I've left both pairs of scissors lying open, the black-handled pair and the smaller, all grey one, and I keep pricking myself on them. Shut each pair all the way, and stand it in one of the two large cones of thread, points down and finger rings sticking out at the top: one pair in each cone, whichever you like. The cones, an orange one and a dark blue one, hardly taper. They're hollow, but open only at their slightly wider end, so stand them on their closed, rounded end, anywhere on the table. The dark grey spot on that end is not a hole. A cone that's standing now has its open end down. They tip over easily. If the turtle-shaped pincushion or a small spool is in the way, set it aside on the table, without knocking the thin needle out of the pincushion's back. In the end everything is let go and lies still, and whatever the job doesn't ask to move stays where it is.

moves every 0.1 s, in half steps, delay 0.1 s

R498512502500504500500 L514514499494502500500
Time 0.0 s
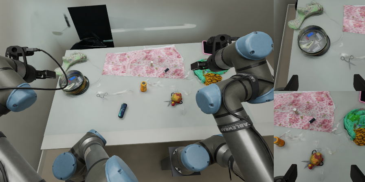C560 R576644360498588548600499505087 L388643348495588548600501508088

R496526502500508498500 L526528500488504499500
R492548505500514498500 L554558500476506498500
R490560505500518496500 L570576499468508496500
R486580507498524496500 L592594499460512497500
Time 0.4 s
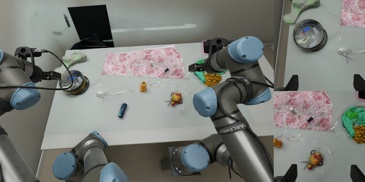C560 R575650360502588547600498499087 L394649348496592539600501506088

R482590507498528496500 L596600499456512499500
R483602509498530496500 L602604499454512499500
R483604509498532496500 L602604497454512501500
R483606511498532494500 L600604497456514501500
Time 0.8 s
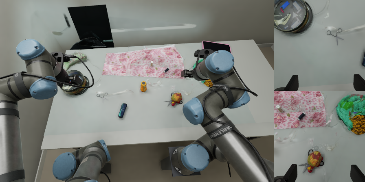C560 R573667361512589545598495482087 L412667348499599513600501498088

R481604509498532496500 L600602499456514503500
R481604509498530496500 L600602499456512503500
R483604509498530496500 L600600501454512505500
R483606509496532494500 L600600501454512505500
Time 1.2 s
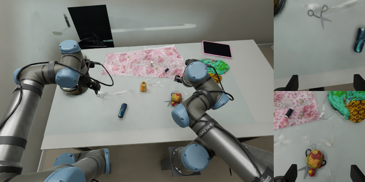C560 R569686363523589540593493463087 L430686347498599485599501489088

R483606509496532496500 L598600501456514505500
R483602509496530496500 L600600499458512507500
R483598509498528496500 L600600499458512507500
R484586507496526496500 L598598501463510509500
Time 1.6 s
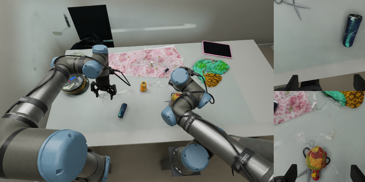C560 R566705365533589532583489446087 L448704347492591459598500481088

R486578505498524498500 L592594501466510506500
R490558505498518498500 L578580500474508506500
R492546503498514498500 L566568499478506506500
R494532502498510500500 L546546501486504503500
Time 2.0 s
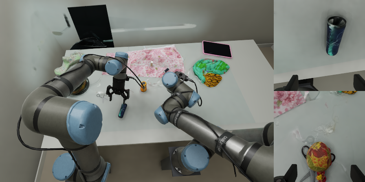C560 R564718365538589526575487435087 L464720347485580442597500475088

R492528503498508500500 L532532502490504503500
R496516502 L514514501
R498508502 L506506500
hold
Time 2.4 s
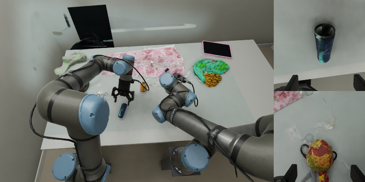C560 R564722366540589523572485432087 L469725347483576438596500473088

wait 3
R504516504 L500518498
R508532505 L500534494
R517562509 L499562488
R521576511500502500500 L499578484
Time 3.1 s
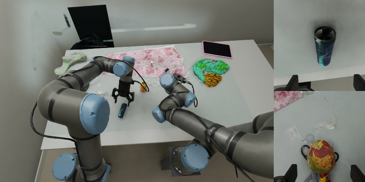C560 R564726367539589523572486432087 L469729347483577438596500473088

R523578510 L497578484
R519566509 L497568486
R515548507 L497548488
R510536503 L497536490
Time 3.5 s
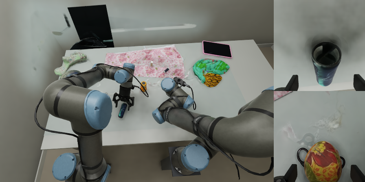C560 R567738369539589523571486431087 L469742344483577438596500473088

R506518502 L500518494
R504508500 L500508498
hold
hold
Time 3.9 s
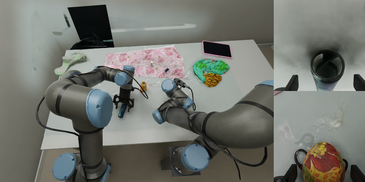C560 R568742369539589523571486431087 L468745343483577438596500473088

hold
hold
R500500498500500500460 L500500500500498500460
R500500498500500500460 L500500500500500500460
R500498500500500500460 L500500500500500500460
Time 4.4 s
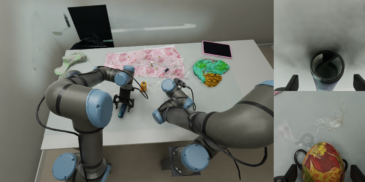C560 R569742369539589523571486431079 L469745343483576438596500474080

R500498500500500500472 L500500500500500500460
R500484500500500500483 L500498500500500500461
R498468500500500500483 L500498500500500500470
R510448495502500502483 L498480504508500497481
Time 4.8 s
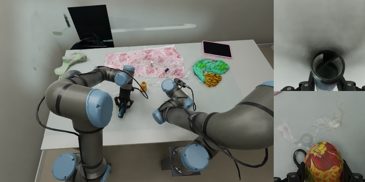C560 R569740369540589522571486431061 L469745343483576438596500474037

R521440488 L499462508514502495481
R552458472504500504490 L493444521541504487481
R573482459504500506490 L490440533561506482490
R591502451507500508490 L487454543581508476490
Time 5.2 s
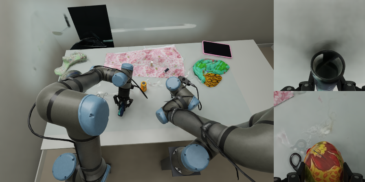C560 R574732366538589524571488431061 L468739345486586450596500472037

R591502451507500508490 L489472547584510474490
R591502451507500508490 L487488547588510472490
R589502450507500508490 L487488547590510468490
R587502452506500506490 L487488547588510466490
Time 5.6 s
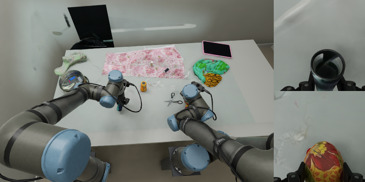C560 R591732357534590528572494431061 L466734354501600502594500466037

R585504452506500506490 L489486547588510466490
R564518465504500504490 L489486543580508468490
R544532475504500504490 L491490537568506471490
R519528489 L492492523547506481490
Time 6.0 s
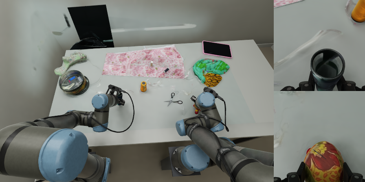C560 R604734350531590531572499430061 L464732362522583551592500461037

R510526493 L495504514533504486490
R500528500 L497514512525504488490
R500532500 L497526508517502491490
R500524500 L498524504508500497490
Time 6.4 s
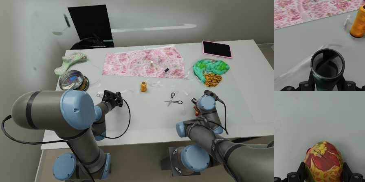C560 R606739349531590532572500430061 L463733365531567567591500458037

R500512498 L500514500
R500506498 L500506500
hold
hold
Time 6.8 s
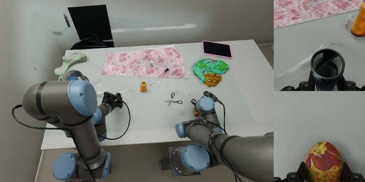C560 R606741349531590532572500430061 L463735366531566569591500459037

hold
R500500500500500500527 L500498500500500500540
R500500500500500500527 L500498500500500500540
R496476496500500500527 L495482486500500500540
R493452492500500500519 L488468475500500500540
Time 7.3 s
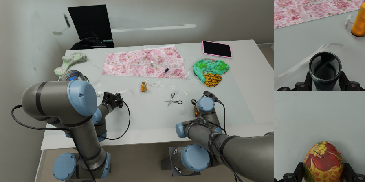C560 R606741348531590531572500430074 L463735365531566569591500459052

R487408489500500500507 L473444460494510502529
R485388487 L461434457488520505517
R462374497496492506500 L454452479479538514505
R468424502496492506500 L468480498481534513500
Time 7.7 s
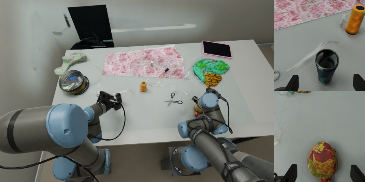C560 R604726346530590531572499431087 L458726359535570562587500451087

R453428511491486511500 L466500522473548520500
R424454531479472516500 L460506527470558526500
R382450559466454524500 L447506538466574536500
R363482570456446525500 L447512538471576540500
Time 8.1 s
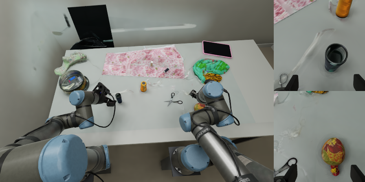C560 R593713350519595526581500441087 L451725362540584537568500426088

R365480572454446523500 L446516536475574542500
R363482570453448519500 L450516536483578541500
R365480572451446518500 L452518535489580539500
R365482570451446512500 L458520533496584532500
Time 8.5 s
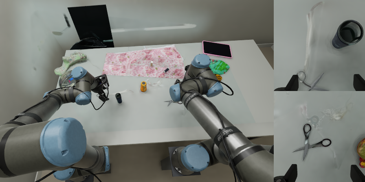C560 R568709363500600500596500471087 L441728369526596507525500403088

R367482572448446508500 L458522531498584528500
R367488572450448502500 L464524527502586522500
R367494572452450499500 L466524526503586518500
R367506572458454495500 L470526524505588512500
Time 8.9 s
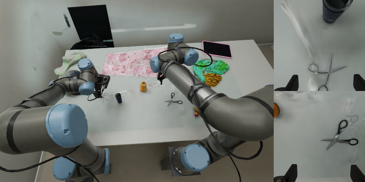C560 R544706376502595468600500504087 L434731375510599497472500404088

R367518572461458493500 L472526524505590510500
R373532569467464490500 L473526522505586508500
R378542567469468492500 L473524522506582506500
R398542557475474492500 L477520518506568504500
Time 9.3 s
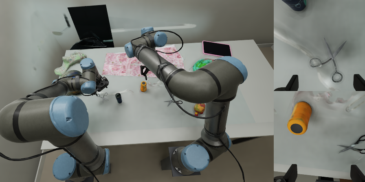C560 R520709389516584449595500530087 L429736379502600497426500433088

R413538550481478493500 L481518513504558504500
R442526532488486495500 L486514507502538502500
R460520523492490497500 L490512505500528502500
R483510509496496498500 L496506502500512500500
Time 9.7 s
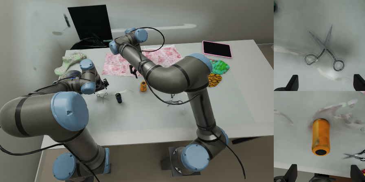C560 R505715397526577442591500541087 L426739382500600500408500461088

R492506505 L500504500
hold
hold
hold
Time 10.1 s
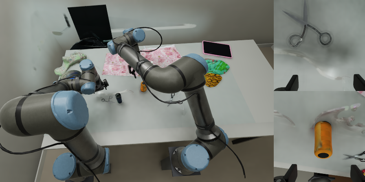C560 R504716398527577442590500543087 L425739382500600500406500465088

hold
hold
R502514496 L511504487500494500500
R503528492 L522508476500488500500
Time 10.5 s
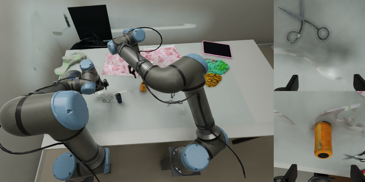C560 R504716398527577442590500543087 L426739382500600500407500464088

R507552485 L543514455500474500500
R509562481 L556514444500468500500
R510568477 L562518439500464500500
R510564477 L556518444500468500500
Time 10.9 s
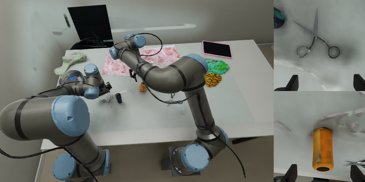C560 R505726395527576442590500543087 L433742374500600500413500450088

R507550481 L535528463500478500500
R505540484 L521536478500488500500
R503526488 L506534494
R503522490 L502528494
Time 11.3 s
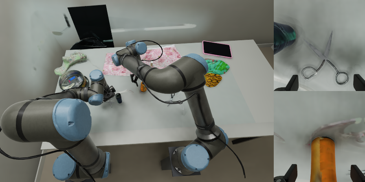C560 R507736392527576442590500543087 L440747369500600500420500440088

R502508496 L500514496
L500508498
R498496500
R498496500
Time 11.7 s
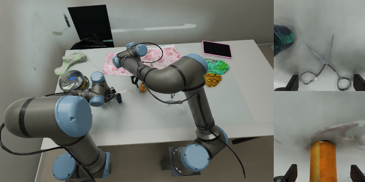C560 R507738391527576442590500543087 L440749368500600500420500439088

hold
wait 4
R500500500500500500460
R500498500500500500460 L500502500
R500498500500500500460 L500504500
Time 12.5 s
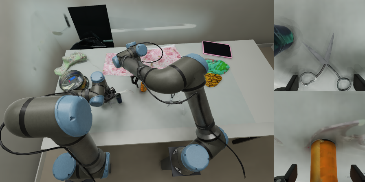C560 R507738391527577442590500543079 L440749368500600500420500439088

R500498500500500500460 L500506500
R500500502500500500460 L500506500
R500500500500500500470 L500506500
R502494498512500505472 L500504500
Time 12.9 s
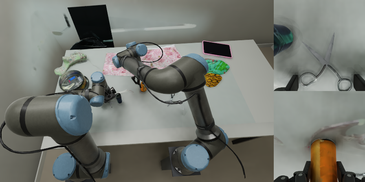C560 R507737391527577442590500543045 L440750368500600500420500439088

R506490496523500510472 L500504498
R511486491550500523472
R515490489566500531490
R519492483583500538490
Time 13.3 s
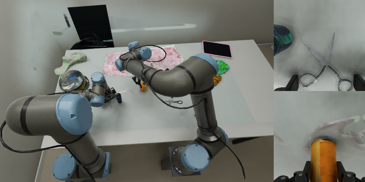C560 R508736390520589458591500543045 L440751368500600500420500439088

R519494485585500540490
R519498485587500540490
R519498485587500542490
R517498487581500538490
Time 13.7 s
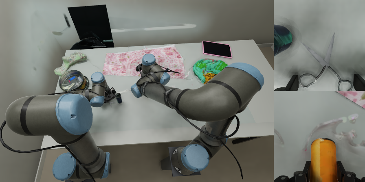C560 R511735387495599511590500543045 L440751368500600500420500439088

R513498489556500526490
R511500491552500522490
R508498493535500516490
R515502487548500523490
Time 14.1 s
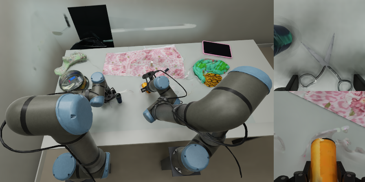C560 R514734385478585547590500543045 L440751368500600500420500439088

R511502491546500521490
R513506487543500519490
R509522491529500512490
R506538496517500509490
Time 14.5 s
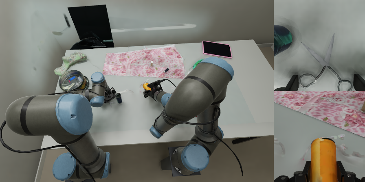C560 R515734384468566568590500543045 L440751368500600500420500439088

R504546498508500503490
R502536498
R502518500
R502510500
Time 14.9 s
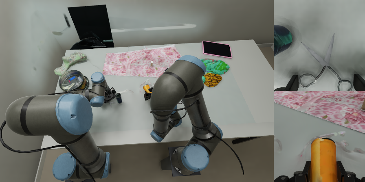C560 R516741383466562571590500543045 L440751368500600500420500439088

hold
hold
hold
R500502500500500500518 L500498500500502500492
R500500500500500500518 L500496500500500500492
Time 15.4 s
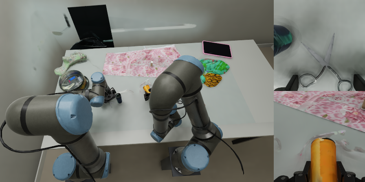C560 R516741383466562571590500543045 L440751368500600500420500439088

R500502498488500495518 L500496500500500500492
R502502498473500488514
R500502500456500479500
R500498500461500481500
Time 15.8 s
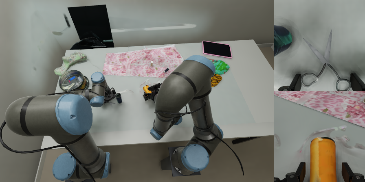C560 R516742383470571564590500543063 L440751368500600499420500440080

R500500498454500479500
R502500496465500484500
R500500498450500477500
R502500496463500483500
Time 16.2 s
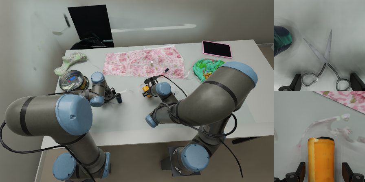C560 R516743382480588542590500543063 L440751368500600499420500440080

R502496498444500474500
R504500494431500467500
R502496496413500458500
R503500492409500458500
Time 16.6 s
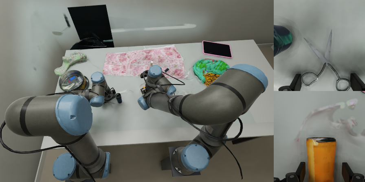C560 R517743382497600507590500543063 L440750368500600500420500440080

R503500492411500458500
R504500496423500465500
R504500496438500470500
R502500498456500479500
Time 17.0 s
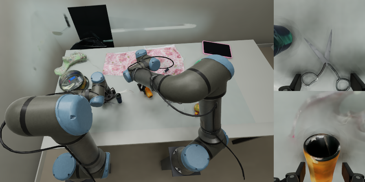C560 R517743380521588457590500543063 L440750368500600500420500440080

R500500498469500484500
R500502498485500493500
R500500500494500498500
R500500498
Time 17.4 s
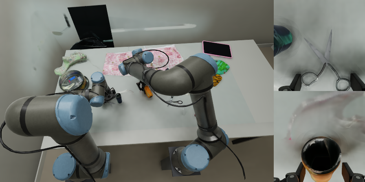C560 R517743380528576442590500543063 L440750368500600500420500440080

R502500500
hold
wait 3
R500498500502500500460 L500498500500500500495
R500498500502500500460 L500496500500500500495
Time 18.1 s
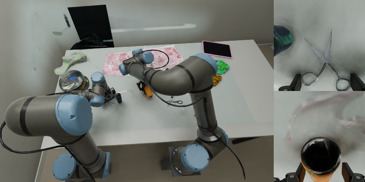C560 R518743380527576442590501543063 L440750368500600500420500440080

R500498500500500498460 L500496500500500500495
R500500500500500498469
R500490498508496503473
R502482496517490509473
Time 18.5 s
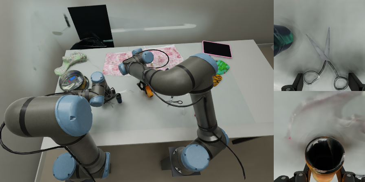C560 R518742380528577442590500543045 L440750368500600500420500440075

R506470496536478522473
R510470495548468529490
R512476493559460540490
R510482493559458544490
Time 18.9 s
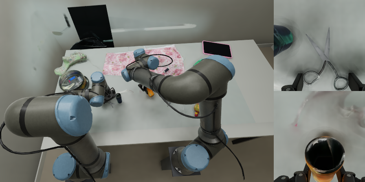C560 R519738379523591465583500556045 L440750368500600500420500440075

R510490493558456552490
R509490491554456554490
R509490491550456559490
R509490489546456561490
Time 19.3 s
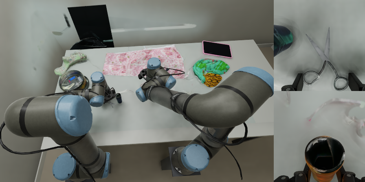C560 R520736378495600503564501577045 L440750368500600500420500440075

R507490489541458565490
R507490487537456568490
R507490489529462564490
R509494489524464558490
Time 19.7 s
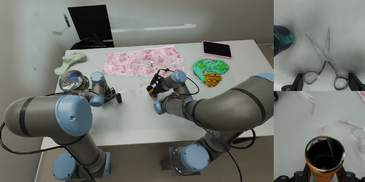C560 R521734376452585521541500591045 L440750368500600500420500440075

R505506492515474543490
R506518494510482529490
R502524496503492514490
R502524500500498506490
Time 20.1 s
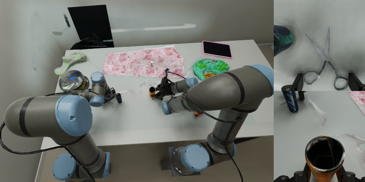C560 R522735375429568519526500597045 L440750368500600500420500440075

R500514502
R500506502
hold
hold
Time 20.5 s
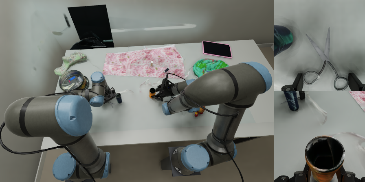C560 R523738375428567519526500597045 L440750368500600500420500440075

hold
R500500500500500500540 L500500500500500500494
R500500500500500500540 L500498500500500500494
R514484497500500500540 L500498500500500500494
R526468494500500500536
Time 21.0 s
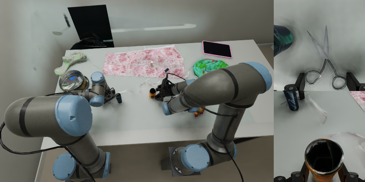C560 R523738375428567519526500597058 L440750368500600500420500440069

R555442488500494496524
R573434483499488492511
R593450487499466480500
R566478491499470482500
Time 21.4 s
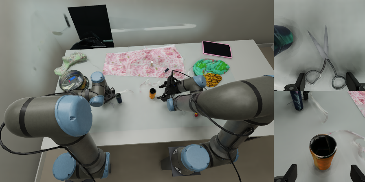C560 R533728372430569514520500598087 L440750368500600500420500440069

R578498494498454472500
R592510491501444464500
R618514496505426454500
R604532495509434457500
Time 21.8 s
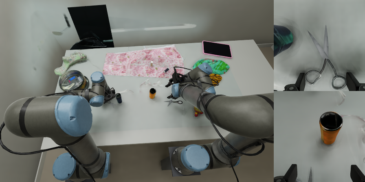C560 R548728371443582494489500599087 L440750368500600500420500440069

R594540495511442463500
R572546497510454473500
R560542498508460477500
R538532499507474485500
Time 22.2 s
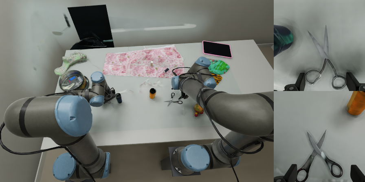C560 R565735370467593484456500590087 L440750368500600500420500440069

R526524498505482490500
R512512499502492496500
R506506498
R500502500
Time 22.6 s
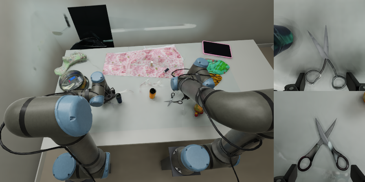C560 R569738370474595483446500584087 L440750368500600500420500440069

hold
hold
R487506491505500492460 L500498500500500500494
R475508484513500483460 L500496500500500500494
R452512471522498468460 L500496500500500500494
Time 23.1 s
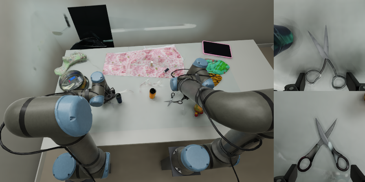C560 R568739370477596485446501584079 L440749368500600500420500440066

R442512468525498460474
R450526471522498466489
R469536482515500479500
R487538493505500492500
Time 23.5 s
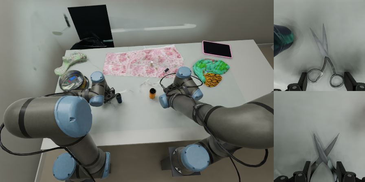C560 R559742365498600498445500584046 L440749368500600500420500440063

R494532496
R500518498
R502508498
hold
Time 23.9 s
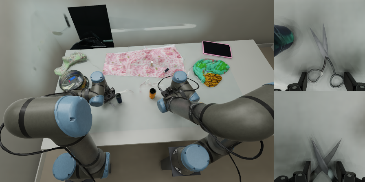C560 R558747364500600500445500584046 L440749368500600500420500440063

hold
hold
R502500498500498500466 L500500500500500500492
R502500498500498500466 L500498500500500500492
R502500498500498500466 L500498500500500500492
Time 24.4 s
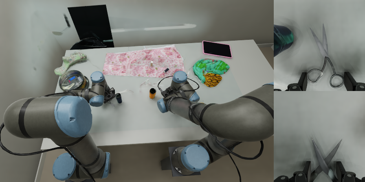C560 R558747364500600500445501583038 L440749368500600500420500440059

R500500500500500500481
hold
hold
hold
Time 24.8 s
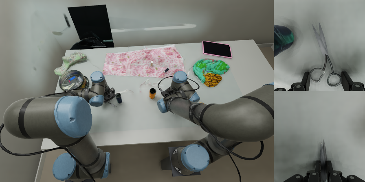C560 R558747364500600500445501583013 L440749368500600500420500440055

hold
R502500502500500500540 L500498500500500500482
R502498502500500500540 L500498500500500500482
R513498509500496500540 L500498500500500500482
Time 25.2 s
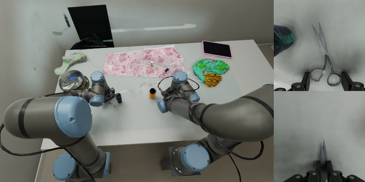C560 R558747364500600500445501583018 L440749368500600500420500440050

R521498517500494500540 L500498500500500500490
R538500529500490500539 L500498500500500500490
R547504537500488500527 L500500500500500500490
R553506540500486500515
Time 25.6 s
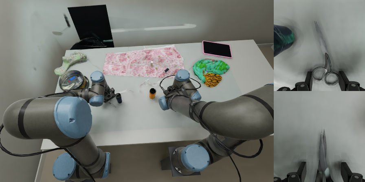C560 R563747367500600500441500581067 L440748368500600500420500440046

R553508540500488500500
R540506531500492500500
R528506522500494500500
R511504511
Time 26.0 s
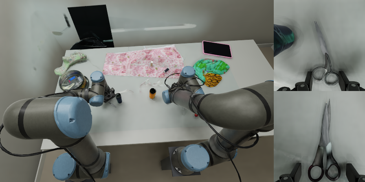C560 R571748374500600500436500577075 L440748368500600500420500440046

R504502506
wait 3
R502502502
R502504504
R502504504
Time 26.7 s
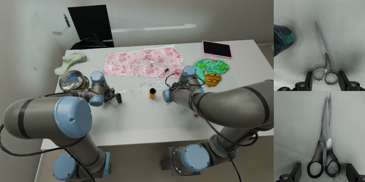C560 R572748375500600500435500576075 L440748368500600500420500440046

hold
hold
hold
R500500500500500500468
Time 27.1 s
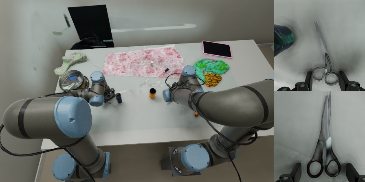C560 R573748375500600500435500576075 L440748368500600500420500440046

R500500500500500500468
R500500500500500500469
R500500500500500500483
R502500498500500500488
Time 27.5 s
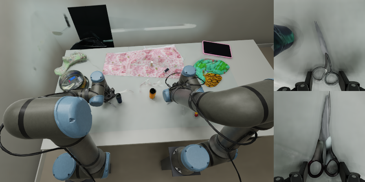C560 R573748375500600500435500576055 L440748368500600500420500440046

R502500498500500500488
R500486498500508500488 L500476500
R498470498502514498490 L502454500502498502490
R492438501504534496490 L502414502504494504490
R486418501505546492490 L502392504504492504490
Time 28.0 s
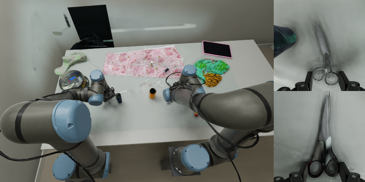C560 R573745375501600500440501580055 L440744368500600500421500439046

R476406502505566490490 L502376504504488504490
R470408500505576486490 L504376504504484504490
R466418500505584484490 L510392501509456509490
R464426499503584482490 L512408501511432513490
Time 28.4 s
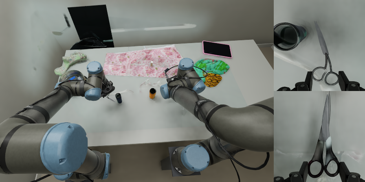C560 R569730375509600501477501597055 L441723368497600502427499432046

R462434499501584482490 L516438499509412517490
R460434499497584482490 L516452499507410518490
R462436499495584482490 L518468499503410518490
R462438497493584484490 L516472499503410518490
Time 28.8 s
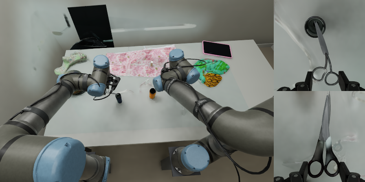C560 R562717374519598493530501595055 L443712368485599502471498404046

R460440497491584485490 L516474499499410518490
R458438497487582485490 L518474497497410520490
R456442495481580483490 L520474497491410521490
R454444495475580484490 L520474497488412523490
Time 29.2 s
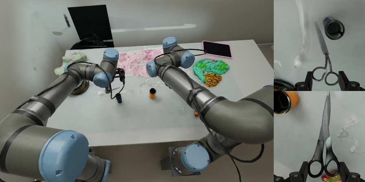C560 R555706374521595475574502567055 L446708367475596489528497404046

R447450494465576482490 L522474496480414525490
R443452494457572485490 L524474494474416526490
R437460492447564488490 L528476494464422527490
R435466495439560490490 L529476492456426527490
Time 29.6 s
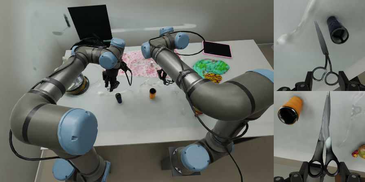C560 R546697372512583446597503526055 L450703366473588462574494433046

R431476495432548497490 L532478494442436526490
R431480495426542501490 L533478492432444525490
R433484495428536507490 L534480494425458517490
R438486496432532509490 L534482494423464512490
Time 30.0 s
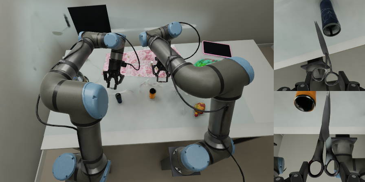C560 R533692371492552415600505493055 L456699364483563424595490470046

R448490498447526512490 L528486496432472505490
R456492499455522511490 L526488498442478502490
R470494500471514508490 L518492499460486501490
R480496499478510506490 L512494499472490500490
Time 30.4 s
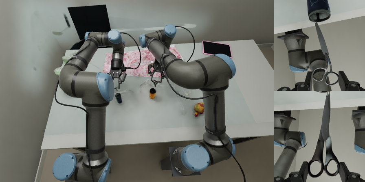C560 R524690371475520405597506476055 L461696363496526403599486492046

R490498501492504503490 L504498500488494499490
R496500500
hold
hold
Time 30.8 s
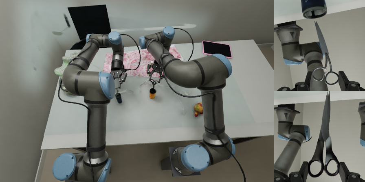C560 R523690371472514405596506472055 L462696363499517401599485497046

hold
R498520498496500502490 L503512492496500502490
R496540496490500503490 L507526483492500505490
R496568498490500503490 L505552488490500507490
R498580502494500500490 L502566498490500505490
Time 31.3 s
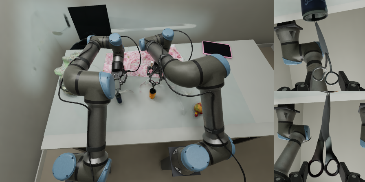C560 R522694370472511405596506472055 L463699362499515401599487497046

R502586506496500500490 L498574506492500505490
R503584508 L498572506494500504490
R504564506 L498556506
R502546504498500502490 L498542504496500502490
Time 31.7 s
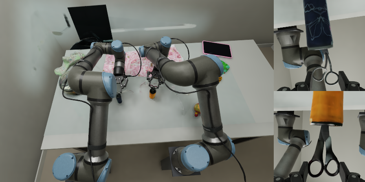C560 R523709371472508404596506472055 L463711362499511401599489498046

R502530502 L498526502
R500528502 L498524502
R500516502 L500514502
R500508500 L500508500
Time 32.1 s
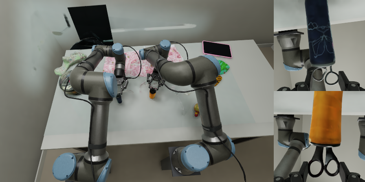C560 R523715372472507404596506472055 L463716363499509400599490498046

hold
hold
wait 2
R500502500500500500532 L500500500498500500540
R500500500500500500532 L500498500498500500540
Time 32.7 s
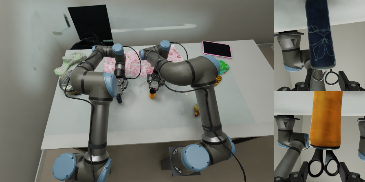C560 R523715372472507404596506472055 L463717363499509400599490498046

R505490514500500500532 L501488516500500500540
R508480529500500500523 L500480532502500500532
R516454549506500498511 L500454550508500501519
R516436555512502495500 L500438556512498501507
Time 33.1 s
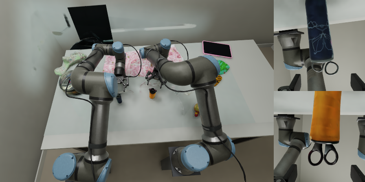C560 R524713375472507404596506472087 L463714366499510400599490498084

R516430551518502495500 L500430552518498501500
R511432541520502495500 L501436542518498499500
R508450526514500497500 L500454526514498499500
R505462518510500497500 L499462520510498499500
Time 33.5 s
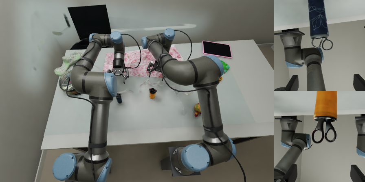C560 R526702383471517406596506472087 L463703375500519402600490498088

R503480508 L499482510
R502488504 L500490504
R502494500
R502494500
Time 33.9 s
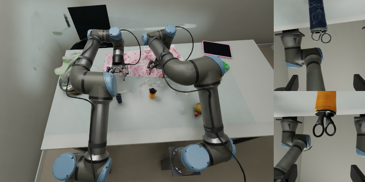C560 R527699385471520406596506472087 L463700377500522402600490498088

hold
hold
hold
hold
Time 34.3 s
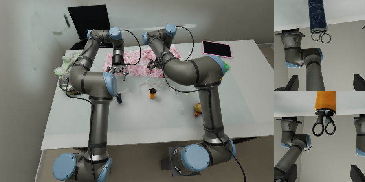C560 R527699385471520406596506472087 L463700377500522402600490498088

hold
hold
hold
hold
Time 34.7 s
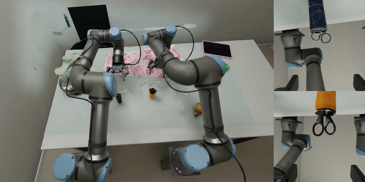C560 R527698385471520406596506472087 L463700377501522403600490498088

hold
hold
hold
hold
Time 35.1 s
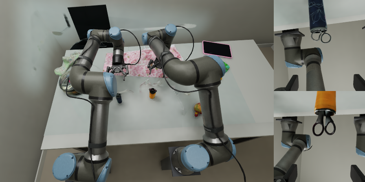C560 R527698385471520406596506472087 L463700377501522403600490498088

hold
hold
hold
hold
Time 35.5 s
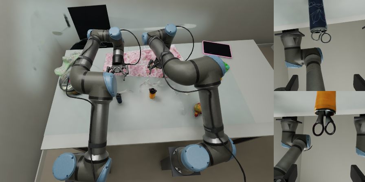C560 R527698385471520406596506472087 L463700377501522403600490498088

done
